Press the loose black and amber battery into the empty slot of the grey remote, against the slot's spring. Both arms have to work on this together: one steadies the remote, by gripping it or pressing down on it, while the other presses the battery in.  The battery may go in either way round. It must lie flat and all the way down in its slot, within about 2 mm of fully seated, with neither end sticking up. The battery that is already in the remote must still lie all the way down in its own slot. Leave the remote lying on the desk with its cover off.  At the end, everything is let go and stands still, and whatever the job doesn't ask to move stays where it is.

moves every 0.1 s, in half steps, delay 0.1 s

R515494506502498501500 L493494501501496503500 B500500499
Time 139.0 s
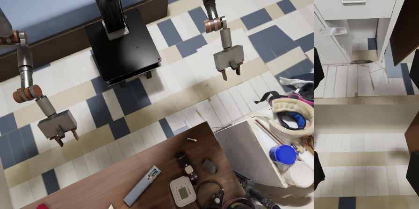C575 R392751269531566431409500459072e335709389 L603752359531566431408502461072e555708483 E500543

R525490513504496502500 L484486497501492503500
R540482517505492504500 L474480495500488504500
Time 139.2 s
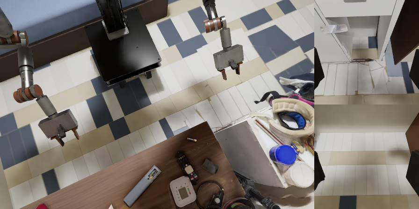C575 R394751270531567433409500458072e336709389 L602753361532567433409502459072e553708483 E500543

R550478521507492505500 L469478496501486507500
R561470524507490505500 L465474496503482508493
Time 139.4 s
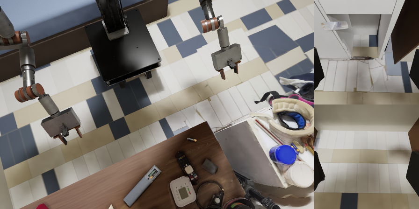C575 R400748273532569436411499454072e340709388 L598751361534569436411501454072e547709480 E500543

R571468528507488505500 L460470496503480508493
R581464530508486506500 L451466497504478510493e458498465
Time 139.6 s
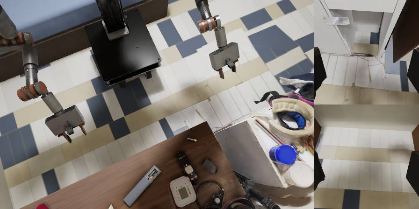C575 R407745276533572439413498450072e344709386 L595749362537572441415500447066e541709477 E500543

R586462532508486506500 L449466498504476510494e471496466
R594456534508486508500 L447462497505474509493
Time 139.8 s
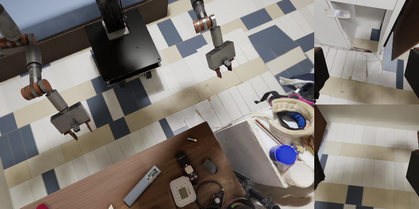C575 R414742279534574442415498447072e349708385 L591747363538574445419498441062e537709474 E500543

R599456538509484508500 L442462497506474511494
R605452538510482507500 L441460496505472513493e467490449
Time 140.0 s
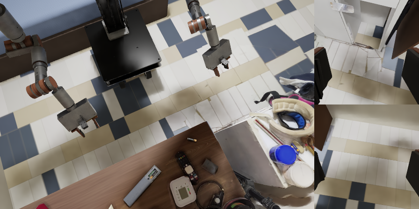C575 R424738283535577447419497442072e356707382 L586744364541577452426498433058e532708470 E500543

R605452540511482509500 L440460498505470513494e484490450
R606452541511482509500 L441458496506472511492
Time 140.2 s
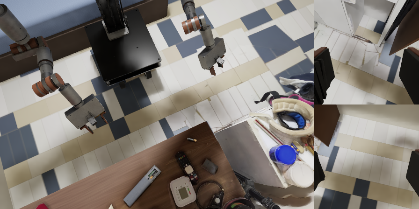C575 R437732288535581454424496435072e366704377 L578740364543581461436497423052e527707463 E500543

R609450540510482507500 L439458496506472511494
R605452540510482507500 L441460496505472513493e477480442
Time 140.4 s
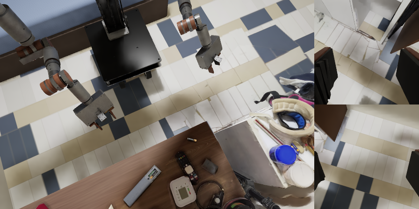C575 R449727293536584460429497430072e375700373 L572736365543584468445497416048e524705458 E500543

R603452539509482508500 L442460497505474513494e495482446
R597456537509484508500 L450460496505476509493
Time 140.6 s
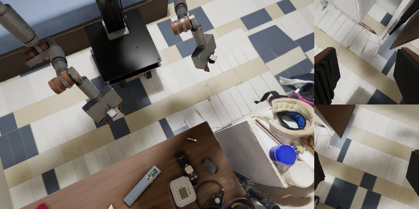C575 R456724296535586464432497427072e382697371 L567734366542587474452496412044e521703453 E500543

R592458535510486507500 L451464497505476509495
R583462531510486507500e551448457 L451466497504478510494e510484452
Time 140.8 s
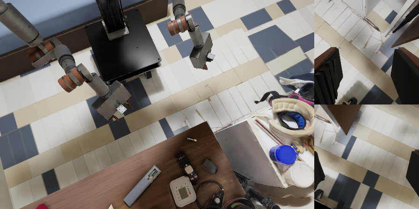C575 R466720300535589469437498423072e390692368 L562730367542589480461498408039e521701448 E500543

R576464530508486506500e542448453 L457468495503480508495e517484455
R566468524506488507500 L466472494504482506500
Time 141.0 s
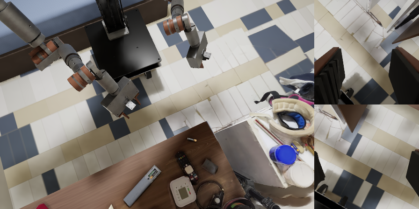C575 R475716303534590474441499419072e396686364 L556728367539591486469499405036e521700444 E500543

R557474520507492505500 L469474496502486505500
R546478520506494502500 L472478495500488504495e512488472
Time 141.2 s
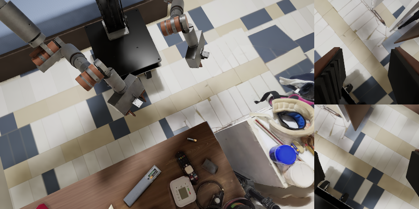C575 R482713306533592477444499417072e400681361 L554726368539592491475500403035e522698440 E500543

R535484515503494503500e514468473 L478482495500490504500e519492476
R518494508e500482474 L490486493
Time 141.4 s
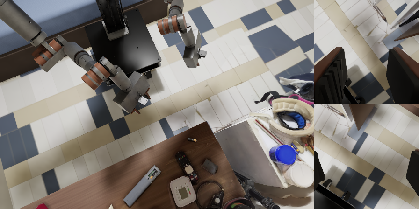C575 R488710309532593480447500415072e404676359 L550724368536593494480501402031e523697438 E500543

L497492492
L499494493
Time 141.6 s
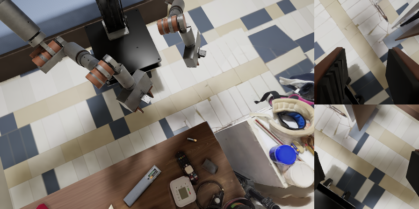C575 R489709308532592480448500415072e404675358 L550723368536593494481501402031e523697437 E500543

R497504501 L498494495
R497504501 L498494495
L498494495
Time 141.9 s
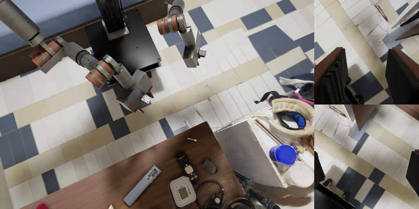C575 R489709308532592480448500415072e404675358 L550723368536593494481501402031e523697437 E500543

L500496496
hold
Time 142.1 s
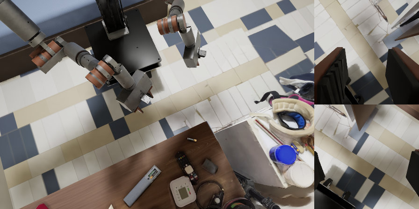C575 R489709308532592480448500415072e404675358 L550723367536593494481501402031e523697437 E500543

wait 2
B504498500
B509496500
B513494500
B517492500
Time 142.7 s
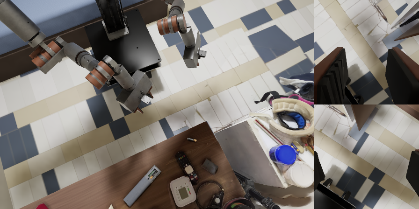C575 R488709307532593480447500415072e404675356 L550723366536593494481501402031e524697435 E500543

B518491500
B518491500
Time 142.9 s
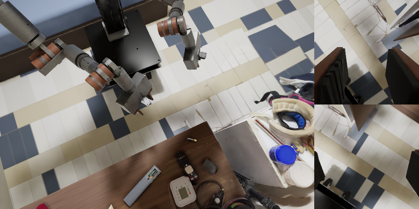C575 R488709305532593480447500415072e404675355 L550723364536593494481501402031e523697434 E500543

B518490500
B517491500
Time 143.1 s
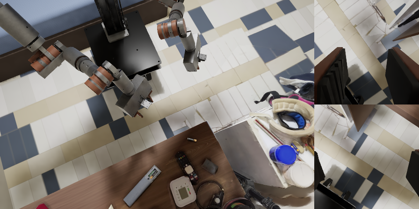C575 R488709303532593480447500415072e404675352 L550723362536593494481501402031e523697431 E500543

B517491500
B517491500
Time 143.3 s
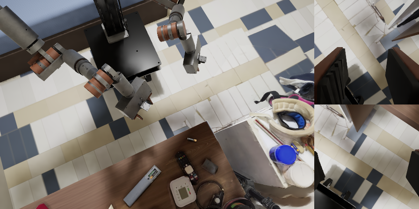C575 R488709300532593480447500415072e404675350 L549723359536593494481501402031e523697429 E500543

B518491500
B518491500
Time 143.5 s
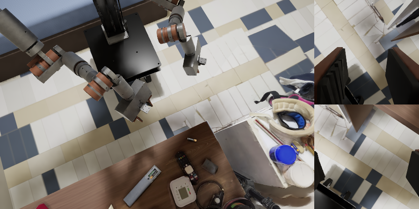C575 R488709298532593480447500415072e403675347 L549723357536593494481501402031e523697426 E500543

B518490500
B518490500
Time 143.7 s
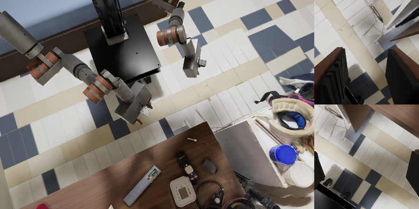C575 R488709295532593480447500415072e403675345 L549723355536593494481501402031e523697424 E500543

B518491500
B518491500
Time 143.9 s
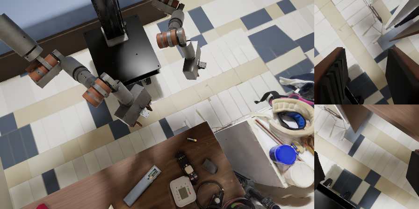C575 R488709293532593480447500415072e403675342 L549723352536593493481501402031e523697421 E500543

B518491500
B518491500
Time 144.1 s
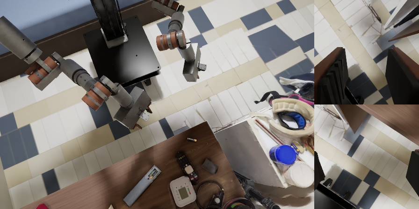C575 R488709290532593480447500415072e403675339 L549723349536593493481501402031e523697418 E500543

B517491500
B517491500
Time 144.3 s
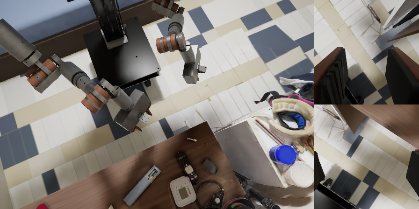C575 R487709288532593480447500415072e403675337 L549723347536593493481501402031e522697416 E500543

B517491500
B518491500
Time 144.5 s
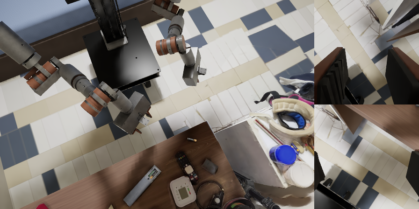C575 R487709286532593480447500415072e403675335 L549723345536593493481501402031e522697414 E500543

B518491500
B518491500
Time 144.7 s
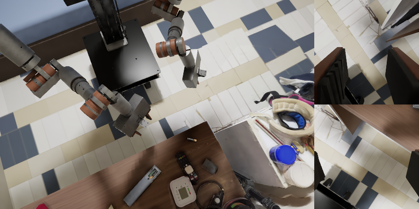C575 R487709283532593480447500415072e403675333 L548723342536593493481501402031e522697412 E500543

B518490500
B518490500
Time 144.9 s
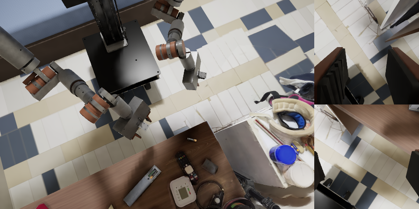C575 R487709281532593480447500415072e402675330 L548723340536593493481501402031e522697409 E500543

B518490500
B518491500
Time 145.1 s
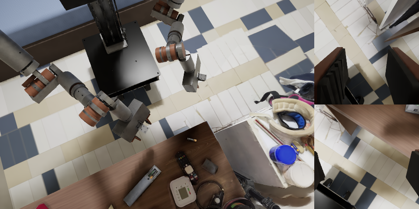C575 R487709278532593480447500415072e402675328 L548723337536593493481501402031e522697407 E500543

B518491500
B517491500
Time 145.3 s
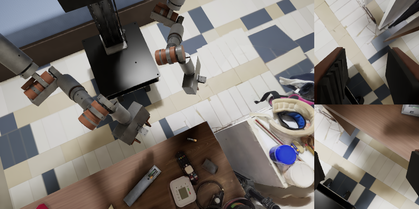C575 R487709276532593480447500415072e402675325 L548723335536593493481501402031e522697404 E500543

B517491500
B517491500
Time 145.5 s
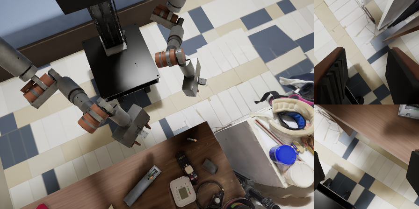C575 R486709273532593480447500415072e402675322 L548723332536593493481501402031e522697401 E500543

B518491500
B518491500
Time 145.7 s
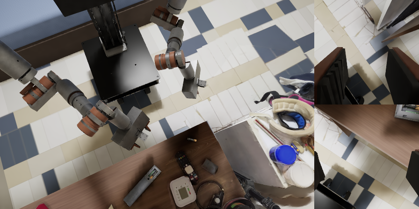C575 R486709271532593480447500415072e402675320 L548723330536593493481501402031e521697399 E500543

B518491500
B518491500
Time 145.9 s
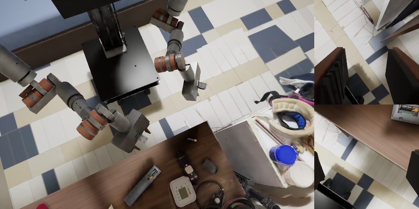C575 R486709268532593480447500415072e402675318 L547723328536593493481501402031e521697397 E500543

B518491500
B518491500
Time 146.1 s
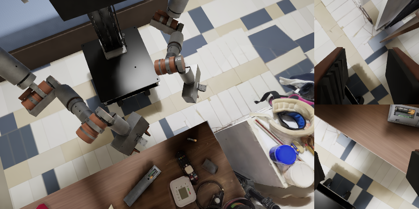C575 R486709266532593480447500415072e402675315 L547723325536593493481501402031e521697394 E500543

B518491500
B517491500
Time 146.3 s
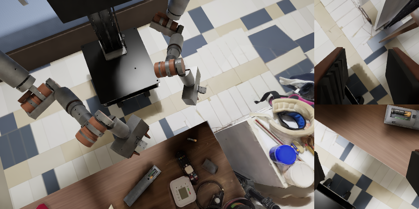C575 R486709263532593480447500415072e401675313 L547723323536593493481501402031e521697392 E500543

B517491500
B517491500
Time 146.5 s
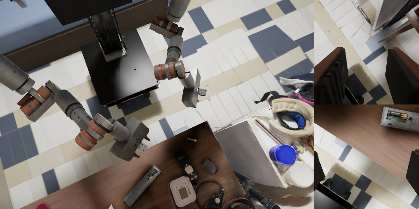C575 R486709260532593480447500415072e401675310 L547723320536593493481501402031e521697389 E500543

B518491500
B518490500
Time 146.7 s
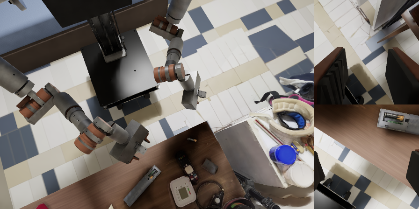C575 R486709259532593480447500415072e401675308 L547723318536593493481501402031e521697387 E500543

B518490500
B518490500
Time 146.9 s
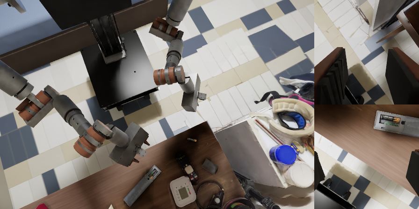C575 R486709256532593480447500415072e401675306 L547723315536593493481501402031e521697385 E500543

B518491500
B518491500
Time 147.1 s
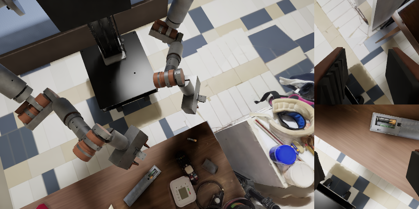C575 R485709254532593480447500415072e401675303 L547723313536593493481501402031e520697382 E500543

B518491500
B517491500
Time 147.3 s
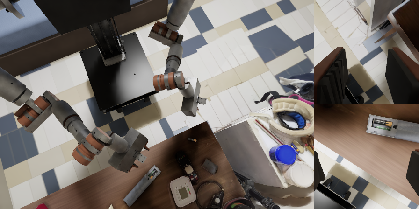C575 R485709251532593480447500415072e401675300 L546723310536593493481501402031e520697379 E500543

B517491500
B517491500
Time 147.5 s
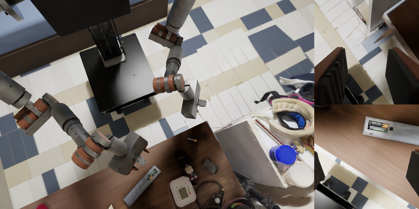C575 R485709249532593480447500415072e401675298 L546723308536593493481501402031e520697377 E500543

B518491500
B518491500
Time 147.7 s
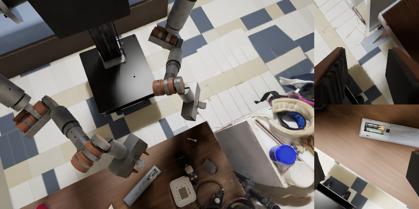C575 R485709246532593480447500415072e400675295 L546723305536593493481501402031e520697374 E500543

B518491500
B518491500
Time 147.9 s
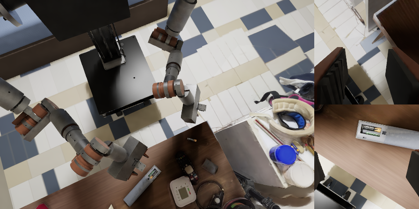C575 R485709244532593480447500415072e400675293 L546723303536593493481501402031e520697372 E500543

B518491500
B518491500
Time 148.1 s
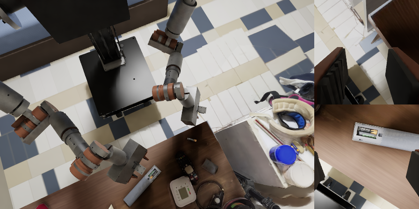C575 R485709241532593480447500415072e400675290 L546723300536593493481501402031e520697369 E500543

B517491500
B517490500
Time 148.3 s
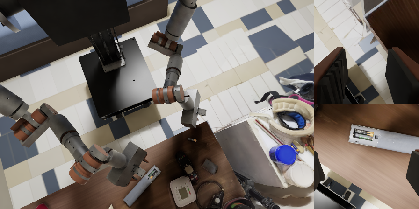C575 R485709239532593480447500415072e400675288 L546723298536593493481501402031e520697367 E500543

B517490500
B518491500
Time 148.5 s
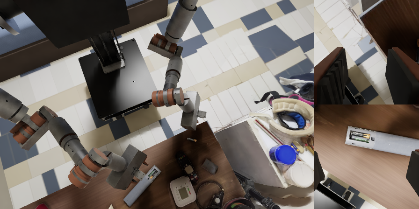C575 R484709237532593480447500415072e400675286 L546723296536593493481501402031e519697365 E500543

B518491500
B518491500
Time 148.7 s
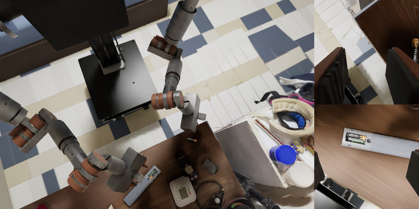C575 R484709234532593480447500415072e400675284 L545723293536593493481501402031e519697363 E500543

B518491500
B518491500
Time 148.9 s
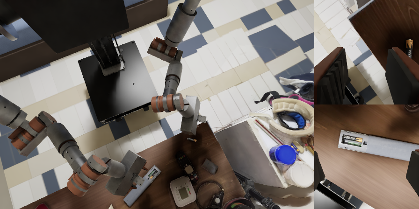C575 R484709232532593480447500415072e400675281 L545723291536593493481501402031e519697360 E500543

B518491500
B518491500
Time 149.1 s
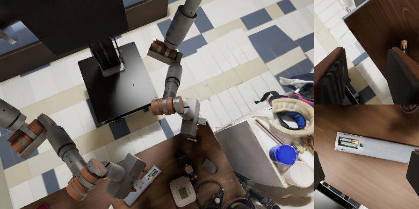C575 R484709229532593480447500415072e399675279 L545723288536593493481501402031e519697358 E500543

B517491500
B517491500
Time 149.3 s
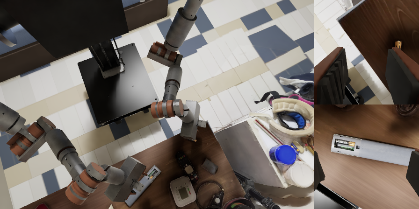C575 R484709227532593480447500415072e399675276 L545723286536593493481501402031e519697355 E500543

B517491500
B518491500
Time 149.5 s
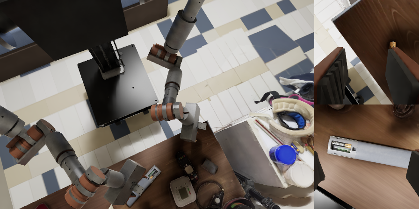C575 R484709224532593480447500415072e399675274 L545723283536593493481501402031e519697353 E500543

B518490500
B518490500
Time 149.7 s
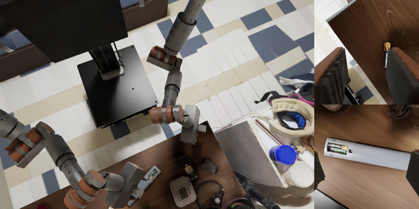C575 R484709222532593480447500415072e399675271 L545723281536593493481501402031e519697350 E500543

B518490500
B518491500
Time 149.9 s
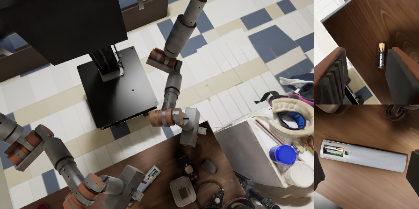C575 R483709219532593480447500415072e399675269 L545723279536593493481501402031e518697348 E500543

B518491500
B513493500
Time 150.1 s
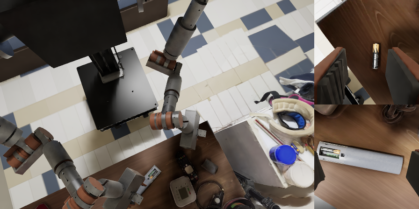C575 R483709217532593480447500415072e399675266 L544723276536593493481501402031e518697345 E500543

B509495500
B504497500
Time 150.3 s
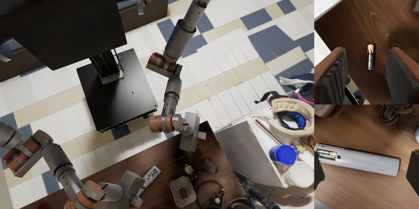C575 R483709215532593480447500415072e399675264 L544723274536593493481501402031e518697343 E500543

hold
hold
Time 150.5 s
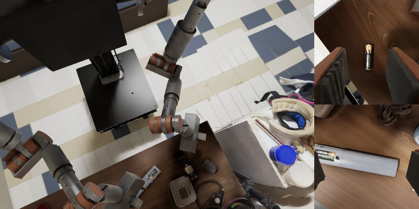C575 R483709214532593480447500415072e398675264 L544723273536593493481501402031e518697343 E500543

hold
L497510501
L496522500500502500500
L494536499500506500500e536514513
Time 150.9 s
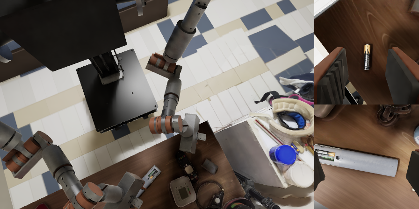C575 R483709214532593480447500415072e398675264 L544724273536593493481500402031e519697343 E500543

L493544501502506501500e548518516
L497546501503506499500
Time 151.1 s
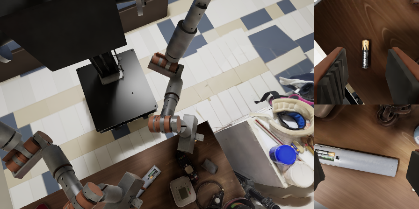C575 R483709214532593480447500415072e398675264 L543728273536593492479500402031e521698345 E500543

L496548500501506498500
L497540503e538510514
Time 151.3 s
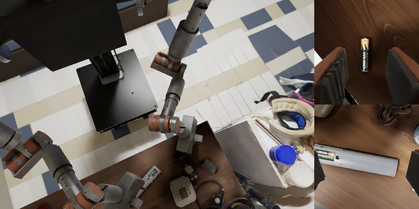C575 R483709214532593480447500415072e398675264 L542733272536593492477500403031e524700346 E500543

L498530504e548508505
L504514500
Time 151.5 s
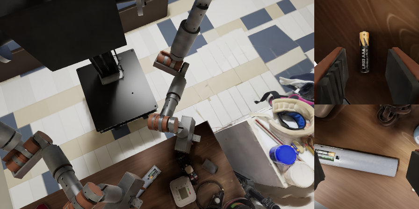C575 R483709214532593480447500415072e398675264 L541737273536593492476500403031e527701348 E500543

hold
hold
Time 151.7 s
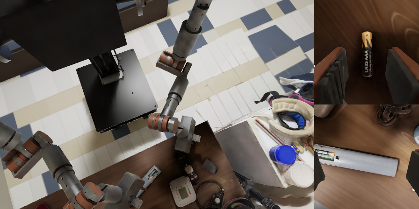C575 R483709214532593480447500415072e398675264 L542739273536593492476501403031e530701348 E500543

hold
L499502502
L500504500500502500500
L500506500e533500499
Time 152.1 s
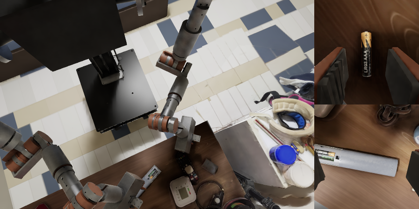C575 R483709214532593480447500415072e398675264 L542739273536593491475501403031e531701348 E500543

L500506500500502500500e541500496
L504504502
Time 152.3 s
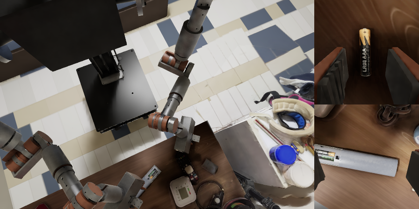C575 R483709214532593480447500415072e398675264 L542740273536593491474501403031e534702348 E500543

L502504501
L500504500
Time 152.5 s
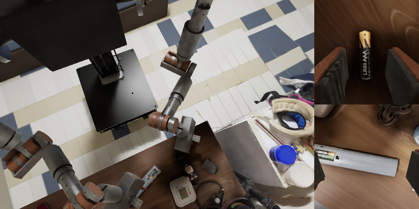C575 R483709214532593480447500415072e398675264 L542740273536593491474501403031e535702348 E500543

L500504500e528498497
Le535496495
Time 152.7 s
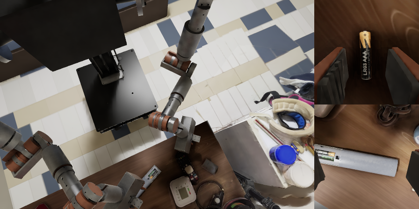C575 R483709214532593480447500415072e398675264 L542740273536593491474501403031e536701348 E500543

L504504500
L500506500
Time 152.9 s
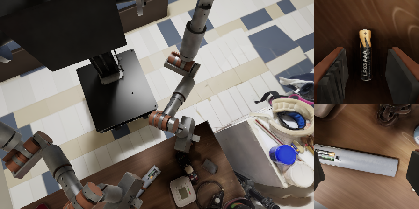C575 R483709214532593480447500415072e398675264 L542741273536593491474501403031e539701347 E500543

L500506500
L500504500e519498497
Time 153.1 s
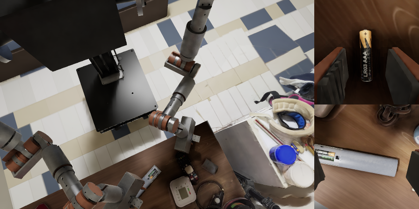C575 R483709214532593480447500415072e398675264 L542741273536593491474501403031e540701347 E500543

L500504500e523496497
L502504501
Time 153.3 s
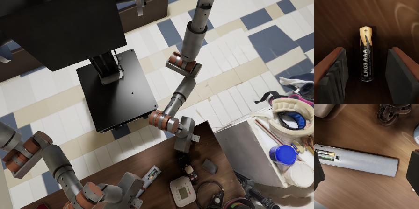C575 R483709214532593480447500415072e398675264 L542742273536593491474501403031e541701347 E500543

L500504500
L500504500
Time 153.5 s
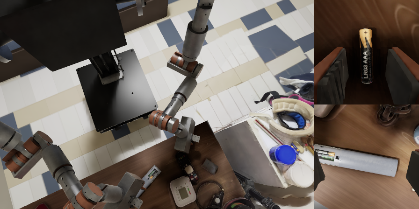C575 R483709214532593480447500415072e398675264 L542742273536593491474501403031e542701347 E500543

L500504500
L499504502e516498498
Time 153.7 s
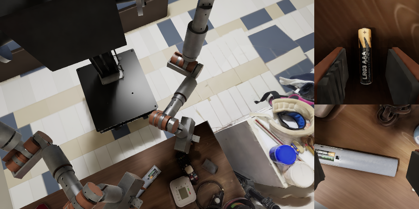C575 R483709214532593480447500415072e398675264 L542743273536593491474501403031e542701347 E500543

L499504502e518496499
L500500500
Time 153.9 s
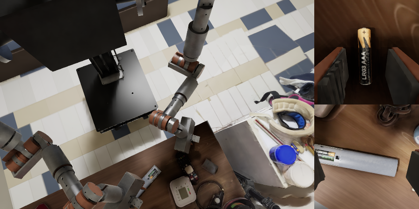C575 R483709214532593480447500415072e398675264 L542743273536593491474501403030e544701346 E500543

L500500500
L500498500
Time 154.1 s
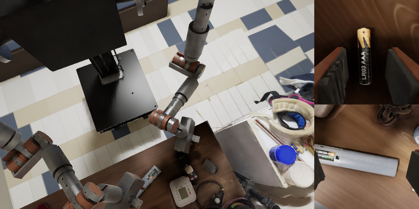C575 R483709214532593480447500415072e398675264 L542743273536593491474501403030e544700346 E500543

L499496502
hold
L500498500500500500470
L500498500500500500470
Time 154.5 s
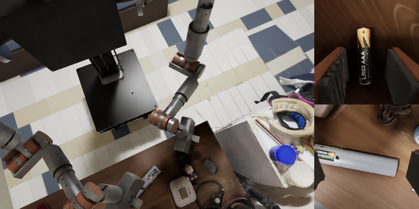C575 R483709214532593480447500415072e398675264 L542743273536593491474500403020e544700346 E500543

L500500500500500500489
L500500500500500500491
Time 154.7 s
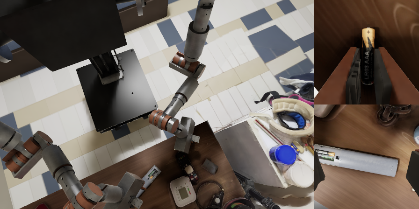C575 R483709214532593480447500415072e398675264 L542743273536593491474500403010e544700346 E500543

L500498500500500500491
L500498500500500500491
R498502499 L500490500
R496504498 L500482500
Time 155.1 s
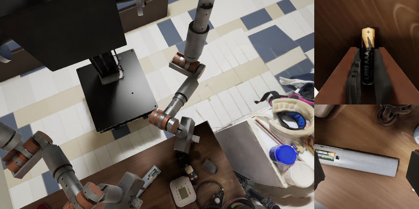C575 R483710214532593480447500415072e398675264 L542742273536593491474501403010e544700346 E500543

R497508497500500500492 L497476497500506500491
R497510497500500500492e483502480 L494470493502510501491
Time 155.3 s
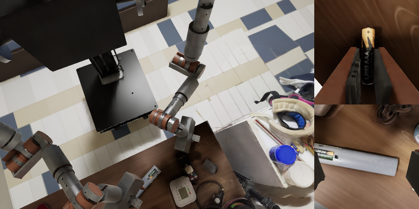C575 R482710214532593480447500415069e398676263 L542741273536593491474501403010e544700346 E500543

R495512496500500500490e480502476 L487464490504522502491
R492514492500500500492 L483462484506536502491
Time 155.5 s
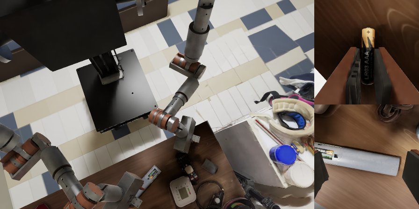C575 R481713214531593480447500415060e396676262 L540737272534593489466502406010e545699344 E500543

R494516493500500500489 L478464480506544502491
R493518495500500500491 L475462476506546502491
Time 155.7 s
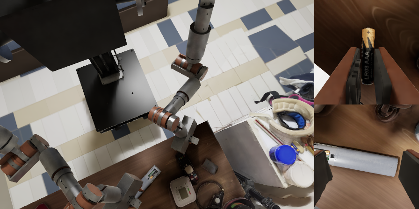C575 R481713213532593480447500415056e395677261 L538734271532594487454503411010e547698342 E500543

R493520495500500500487 L467464471508550501491
R493522495500500500490e482504486 L462466466508552501491
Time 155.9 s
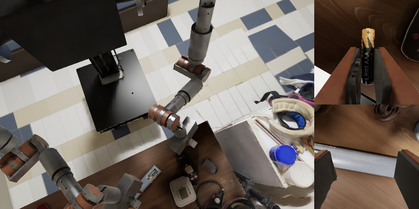C575 R481715212532593480447500415048e394677261 L535730268528595484439505421010e549696339 E500543

R494524493500500500486e481504483 L459470463509556504491
R491524490500498500489 L456474461509558504491
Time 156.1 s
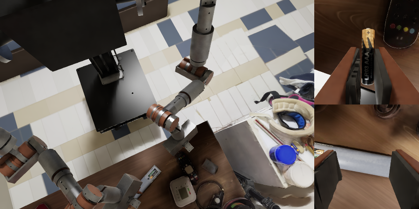C575 R480719212532593480447500415035e392678259 L529726264522596482420507440010e551692334 E500543

R492524494502500501485 L454476459510558502491
R493524495500500500488 L451480457510560502491
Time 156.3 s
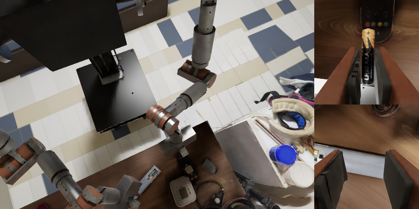C575 R480720211532593480447500415028e391679259 L526725261518597481411508455010e552689330 E500543

R493526495500500500485 L450484455509562504491
R493526495500500500489 L451488457509560504491
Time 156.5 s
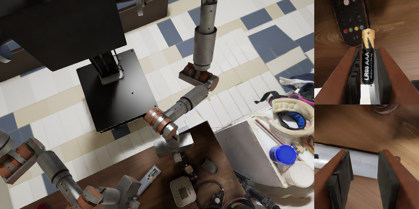C575 R479722210532593480447500415018e390679259 L520723256512598481403508477010e553685325 E500543

R495524496500500500491 L453492458508558501491
R495524496500500500494 L451496457508558501491
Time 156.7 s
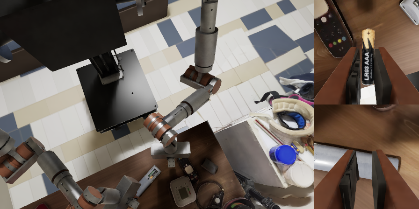C575 R478726210532593480447500415005e389680259 L514722251506598483400507506010e553680320 E500543

R495524496500500500495 L454500461510556502491
R496524498 L456502461509554504491
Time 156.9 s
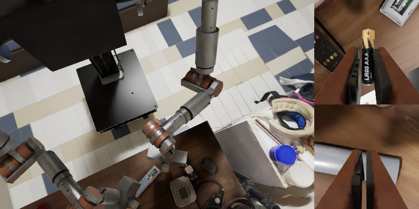C575 R478728209532592480447500415001e388681260 L511723248503599485403506522010e553676316 E500543

R496522498e491500492 L458506465507550503491
R496520498e491500492 L461512468508548501491
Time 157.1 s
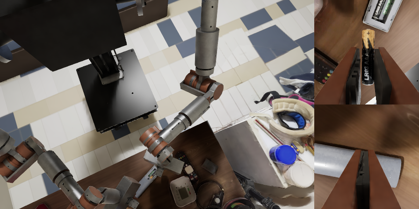C575 R478730209532593480447500415000e388682260 L506724244498599489409503542010e551672312 E500543

R497518497 L468518473508544501491
R498516499 L471520477506538502491
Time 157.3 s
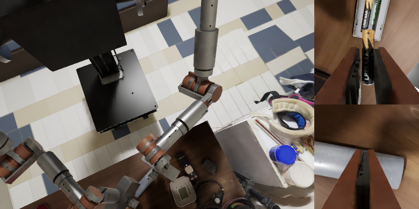C575 R477733209532593480447500415000e387682259 L501726240495600493420500561010e548667308 E500543

R498514499 L479522482504520502491
R500514500 L486524487
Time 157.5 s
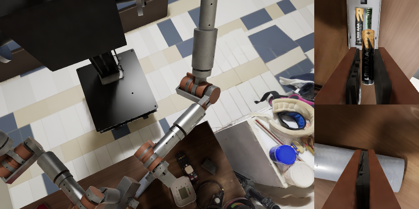C575 R477734209532593480447500415000e386682259 L499729238494600495426499567010e545665307 E500543

R500512500 L492522494
R500508500 L494520498
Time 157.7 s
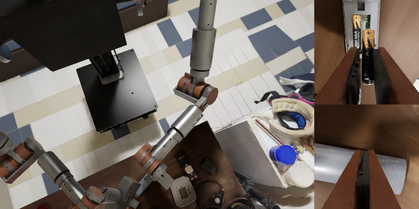C575 R477735209532593480447501415000e386682259 L498731238493600495426498567010e543664306 E500543

L498510499
hold
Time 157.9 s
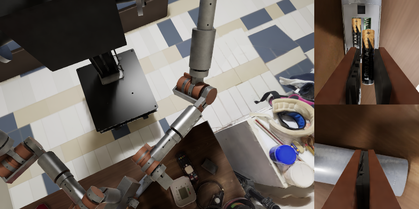C575 R477736209532593480447501415000e386682259 L498732237493600495426498567010e543664306 E500543

hold
hold
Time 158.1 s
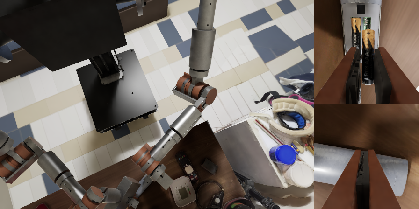C575 R477736209532593480447501415000e386682259 L498732237493600495426498567010e543665306 E500543

hold
R500504500
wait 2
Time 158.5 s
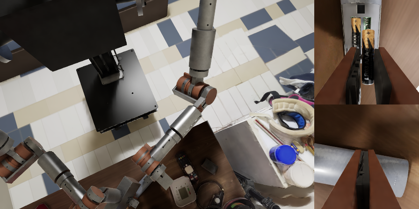C575 R477736208532593480447500415000e386682259 L498732237493600495426498567010e543665306 E500543

hold
R500510500
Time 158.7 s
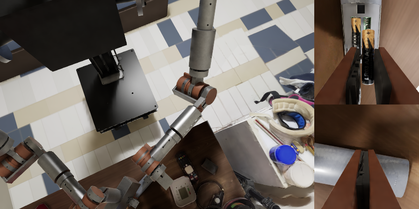C575 R477736208532593480447501415000e386683259 L498732237493600495426498567010e543665306 E500543

R499514502
R497512501
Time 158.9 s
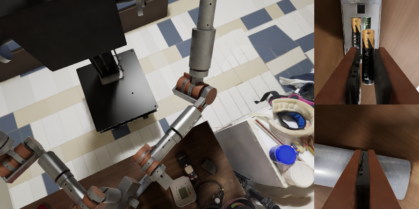C575 R477738208532592480447501415000e386683260 L498732237493600495426498567010e543665306 E500543

R500508500
R500506500
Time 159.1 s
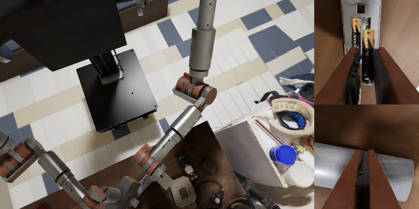C575 R477739208533592480447501415000e386683260 L498732237493600495426498567010e543665306 E500543

hold
hold
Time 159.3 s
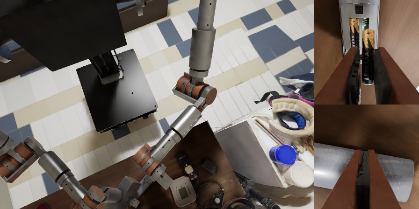C575 R478739208533592480447501415000e386683260 L498732237493600495426498567010e543665306 E500543

R500502500
hold
hold
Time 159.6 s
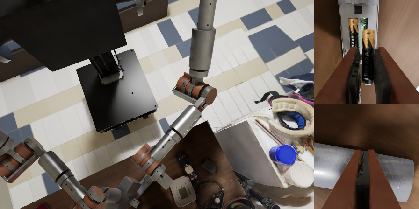C575 R478739208533592480447501415000e386683260 L498732237493600495426498567010e543665306 E500543

hold
hold
R499500502
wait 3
L501502498
L502506496
L504510495
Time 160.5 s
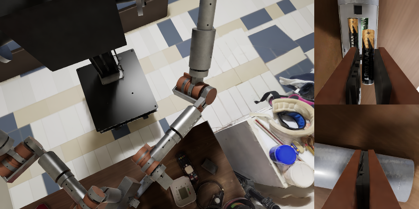C575 R478739208533592480447501415000e386683260 L498733237493600495426498567010e543665306 E500543

R497502501 L504514495
L502512496500502500491
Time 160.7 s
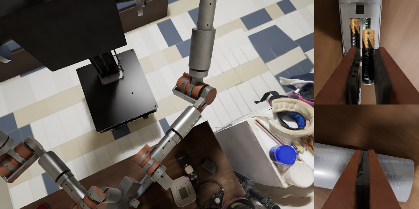C575 R478739208533592480447501415000e386683260 L498734237494600495426498567010e543665306 E500543

L501508498
L500504500
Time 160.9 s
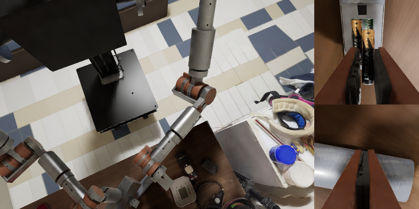C575 R478739208533592480447501415000e386683260 L498735236493600495427499568010e542665306 E500543

R500502500
hold
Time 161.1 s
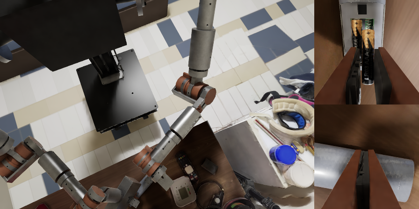C575 R478739208533592480447501415000e386683260 L498735236493600495427498568010e542665306 E500543

hold
hold
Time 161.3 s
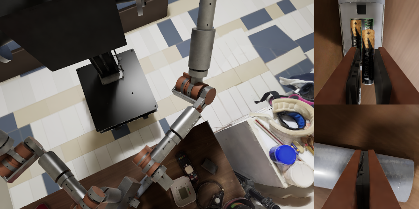C575 R478739208533592480447501415000e386683260 L498736236493600495427498568010e542665306 E500543

R499500502
L502502501
L502504501
L502504501
L500504500
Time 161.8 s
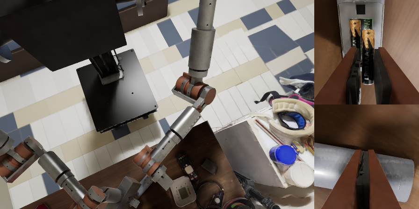C575 R478739208533592480447501415000e386683260 L498736236493600495427498568010e542665307 E500543

L500506500
L500506500
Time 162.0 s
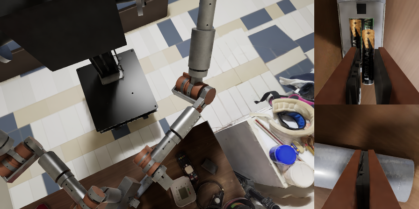C575 R478739208533592480447501415000e386683260 L498737236493600495427498568010e542665307 E500543

L500504500
L500504500
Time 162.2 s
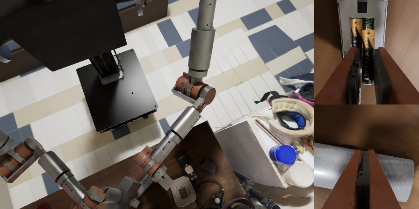C575 R478739208533592480447501415000e386683260 L498737236493600495427498568010e542665307 E500543

L500504500
L500504500
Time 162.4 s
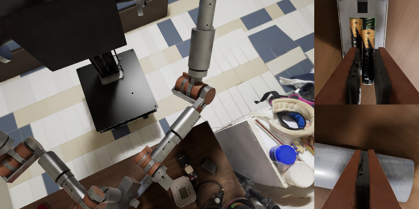C575 R478739208533592480447501415000e386683260 L498738236493600495427498568010e542665307 E500543

L500504500
L499504502
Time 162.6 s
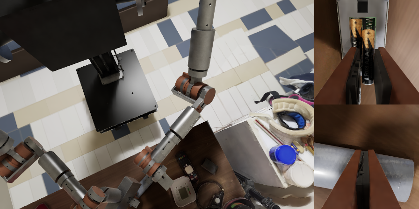C575 R478739208533592480447501415000e386683260 L498738236493600495427498568010e542665307 E500543

L500504500
L500504500
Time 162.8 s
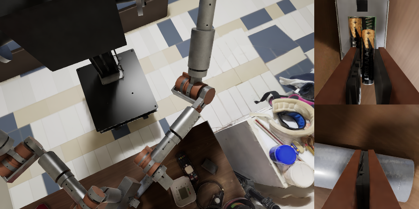C575 R478739208533592480447501415000e386683260 L498739236493600495427498568010e542666307 E500543

L500504500
L500504500
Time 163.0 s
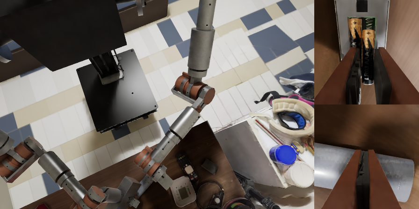C575 R478739208533592480447501415000e386683260 L498739236493600495427498568010e542666307 E500543

L500500500
L500500500
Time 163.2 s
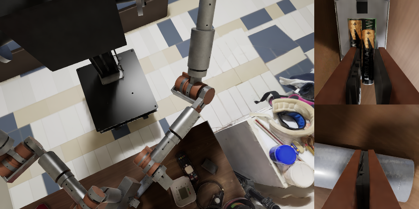C575 R478739208533592480447501415000e386683260 L498739236493600495427499568010e541666307 E500543

L500500500
L499496502
L501496503
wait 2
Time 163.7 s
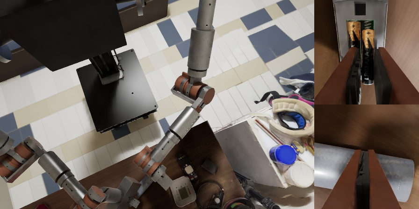C575 R478739208533592480447501415000e386683260 L498739236493600495427499568010e541666307 E500543

hold
L500498500500500500514
L500498500500500500510
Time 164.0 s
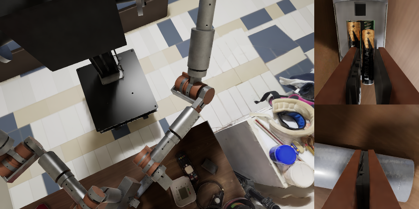C575 R478739208533592480447501415000e386683260 L498739236493600495427499568013e541666307 E500543

hold
hold
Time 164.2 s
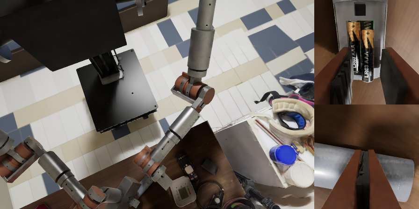C575 R478739208533592480447501415000e386683260 L498739236493600495427499568020e541666307 E500543

hold
hold
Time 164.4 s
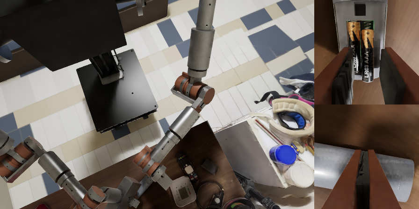C575 R478739208533592480447501415000e386683260 L498739236493600495427499568020e541666307 E500543

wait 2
L500496500
L500488500
L500480500
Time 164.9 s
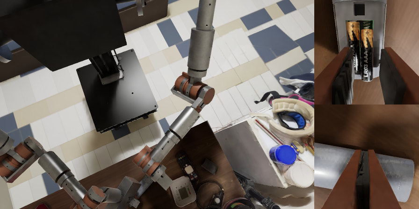C575 R478739208533592480447501415000e386683260 L498738236493600495427499568020e541666307 E500543

L503482503500500500489
L508488506500500500489
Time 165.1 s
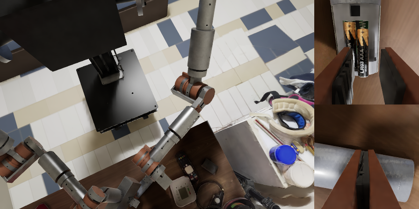C575 R478739208533592480447501415000e386683260 L497736237493600495427499569013e542666307 E500543

L510494507500500500487
L509500508500500500490
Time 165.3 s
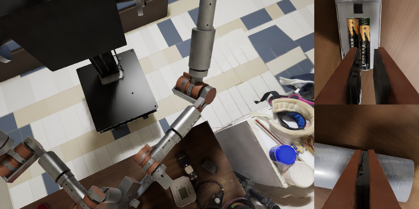C575 R478739208533592480447501415000e386683260 L498735237493600495427499569005e543666307 E500543

L504502506
L502502501
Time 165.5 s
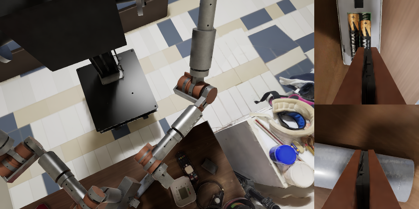C575 R478739208533592480447501415000e386683260 L499735238493600495427499569000e544666308 E500543

hold
R497500501
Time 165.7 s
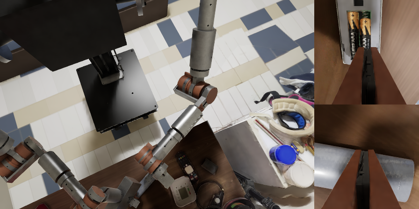C575 R478739208533592480447501415000e386683260 L499735238493600495427499569000e544666308 E500543

hold
hold
hold
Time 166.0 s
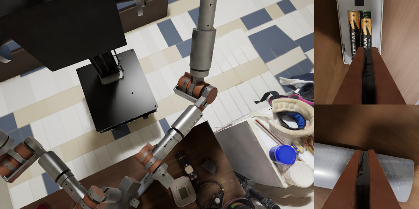C575 R478739208533592480447501415000e386683260 L499736238493600495427499569000e544666308 E500543

R500502500 L502500501
hold
L502502501
hold
L500502500
L500504500
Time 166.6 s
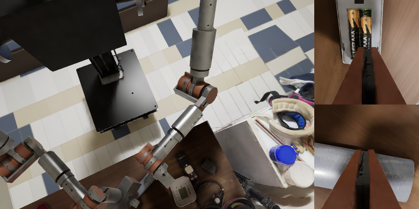C575 R478739208533592480447501415000e386683260 L499736238493600495427499569000e544667308 E500543

L500504500
R499500502 L500504500
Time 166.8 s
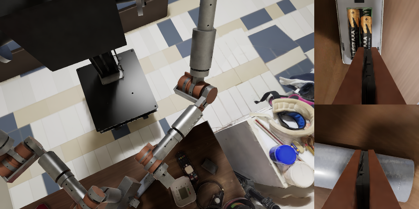C575 R478739208533592480447501415000e386683260 L499736238493600495427498568000e544667308 E500543

L499504497
L497502497
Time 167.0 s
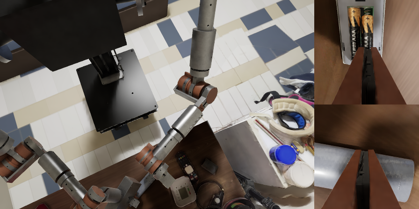C575 R478739208533592480447501415000e386683260 L500737238494600495427498568000e544667308 E500543

L496502498
L498502499
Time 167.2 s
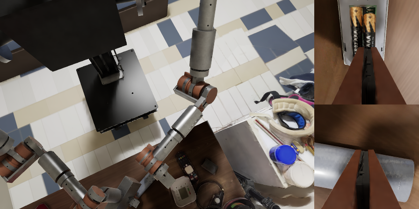C575 R478739208533592480447501415000e386683260 L500737238494600495427498568000e544666308 E500543

L499502497
L499502497
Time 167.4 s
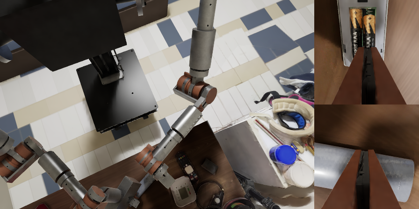C575 R478739208533592480447501415000e386683260 L500737237494600495427499568000e543666307 E500543

R500502500 L499502497
L499502497
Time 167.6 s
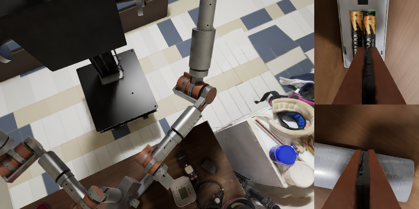C575 R478739208533592480447501415000e386683260 L499738237493600495427498568000e543666307 E500543

L499502497
L497502497
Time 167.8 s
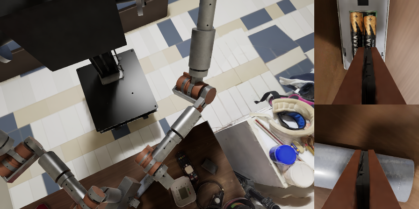C575 R478739208533592480447501415000e386683260 L499738237493600495427498568000e543666307 E500543

R497500501
L500502500
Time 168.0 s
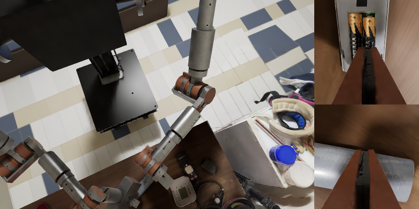C575 R478739208533592480447501415000e386683260 L499739237493600496427498568000e542666307 E500543

hold
L500502500
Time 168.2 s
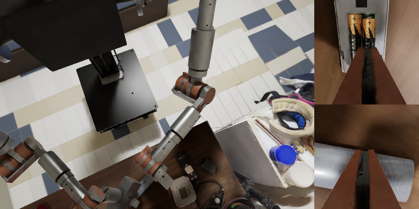C575 R478739208533592480447501415000e386683260 L499739237493600495427498568000e542666307 E500543

L502504501
hold
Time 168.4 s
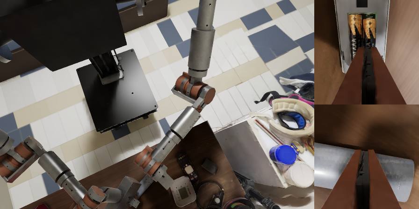C575 R478739208533592480447501415000e386683260 L499739236493600495427498568000e542666307 E500543

R500502500 L500502500
L500504500
hold
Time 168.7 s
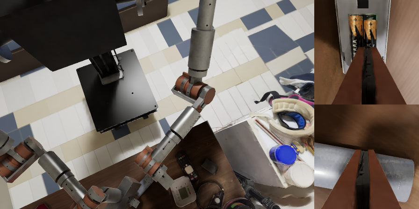C575 R478739208533592480447501415000e386683260 L499739236493600495427498568000e542666307 E500543

hold
hold
hold
R499500502
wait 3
L500498500
L500496500
L501496503
hold
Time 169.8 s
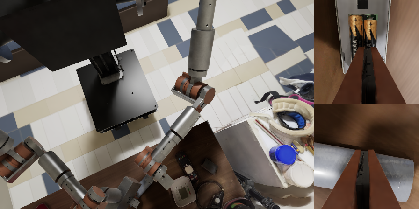C575 R478739208533592480447501415000e386683260 L499739236493600495427498568000e542666307 E500543

hold
hold
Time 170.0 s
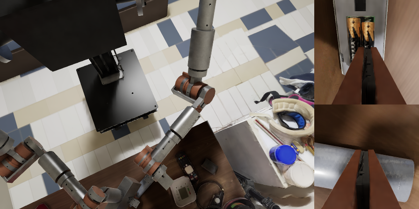C575 R478739208533592480447501415000e386683260 L498739236493600495427498568000e542666307 E500543

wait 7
L500504500
L500504500
R497502501 L502502501
hold
L500502500
hold
hold
L500498500
R500502500
R500502500
hold
hold
R497500501
hold
hold
hold
hold
hold
R499502502
hold
hold
hold
R497492501502500501514 L500488500500500500514
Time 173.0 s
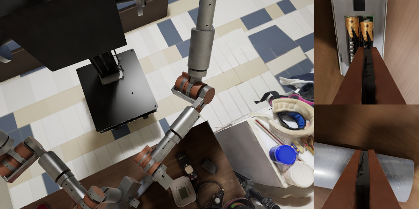C575 R478739208533592480447501415000e386683260 L498739236493600495427498568000e542666307 E500543

R497480503502500501506 L502476501500500500506
R491464505500500500513 L503462503500500500513
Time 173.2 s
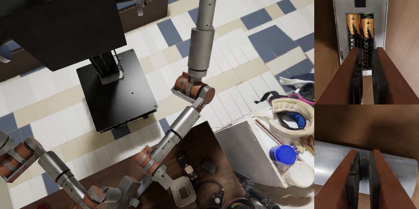C575 R477738209533593481448501415006e386683260 L498738237493600495427498569007e542666307 E500543

R489454506500500500515 L505452504500500500515
R485454509500500500525 L507450505500500500524
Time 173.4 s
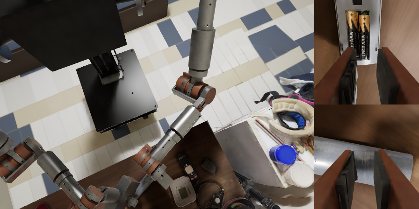C575 R476735210532593481448501415018e385683259 L498734238493600495427498569018e543666307 E500543

R483454510498500499519 L507450505500500500519
R483464508498500499516 L507460505500500500516
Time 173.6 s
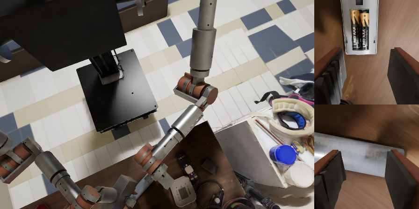C575 R474728211532593481448500415040e384684259 L499728238493600496427498569040e545664306 E500543

R486474507500500500510 L507468505497500501511
R491488505 L504484502
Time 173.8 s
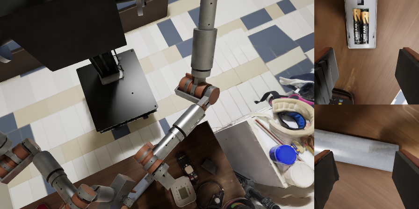C575 R473726212532593481448500415049e383684259 L499725239493600495427498569049e546664306 E500543

R497496501
hold
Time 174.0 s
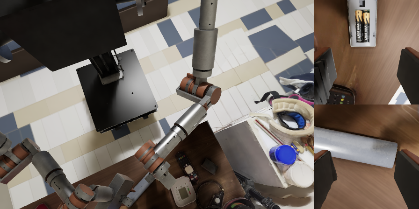C575 R472725212532593481448500415050e383684258 L500723239493600494427499569050e547664306 E500543

hold
hold
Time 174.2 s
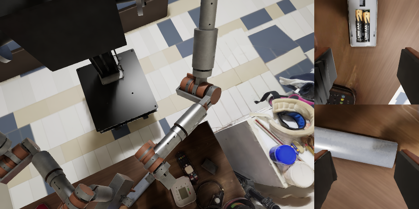C575 R472725212532593481448500415050e383684258 L500723239493600494427499569050e547664306 E500543

hold
hold
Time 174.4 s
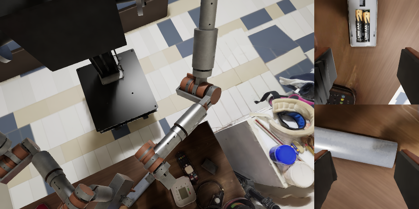C575 R472725212532593481448500415050e383684258 L500723239493600494427499569050e547664306 E500543

hold
hold
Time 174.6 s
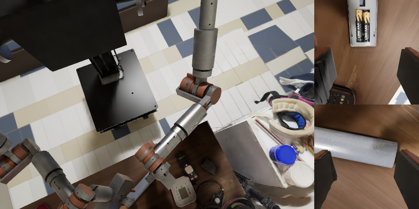C575 R472725212532593481448500415050e383684258 L500723239493600494427499569050e547664306 E500543

hold
hold
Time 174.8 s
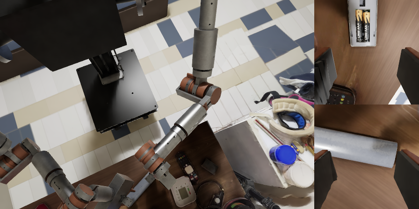C575 R472725212532593481448500415050e383684258 L500723239493600494427499569050e547664306 E500543

hold
hold
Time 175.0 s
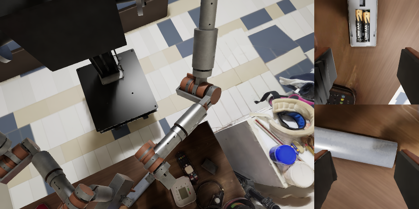C575 R472725212532593481448500415050e383684258 L500723239493600494427499569050e547664306 E500543

hold
hold
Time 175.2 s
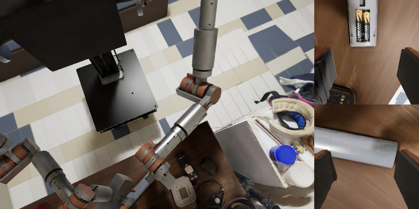C575 R472725212532593481448500415050e383684258 L500723239493600494427499569050e547664306 E500543

done
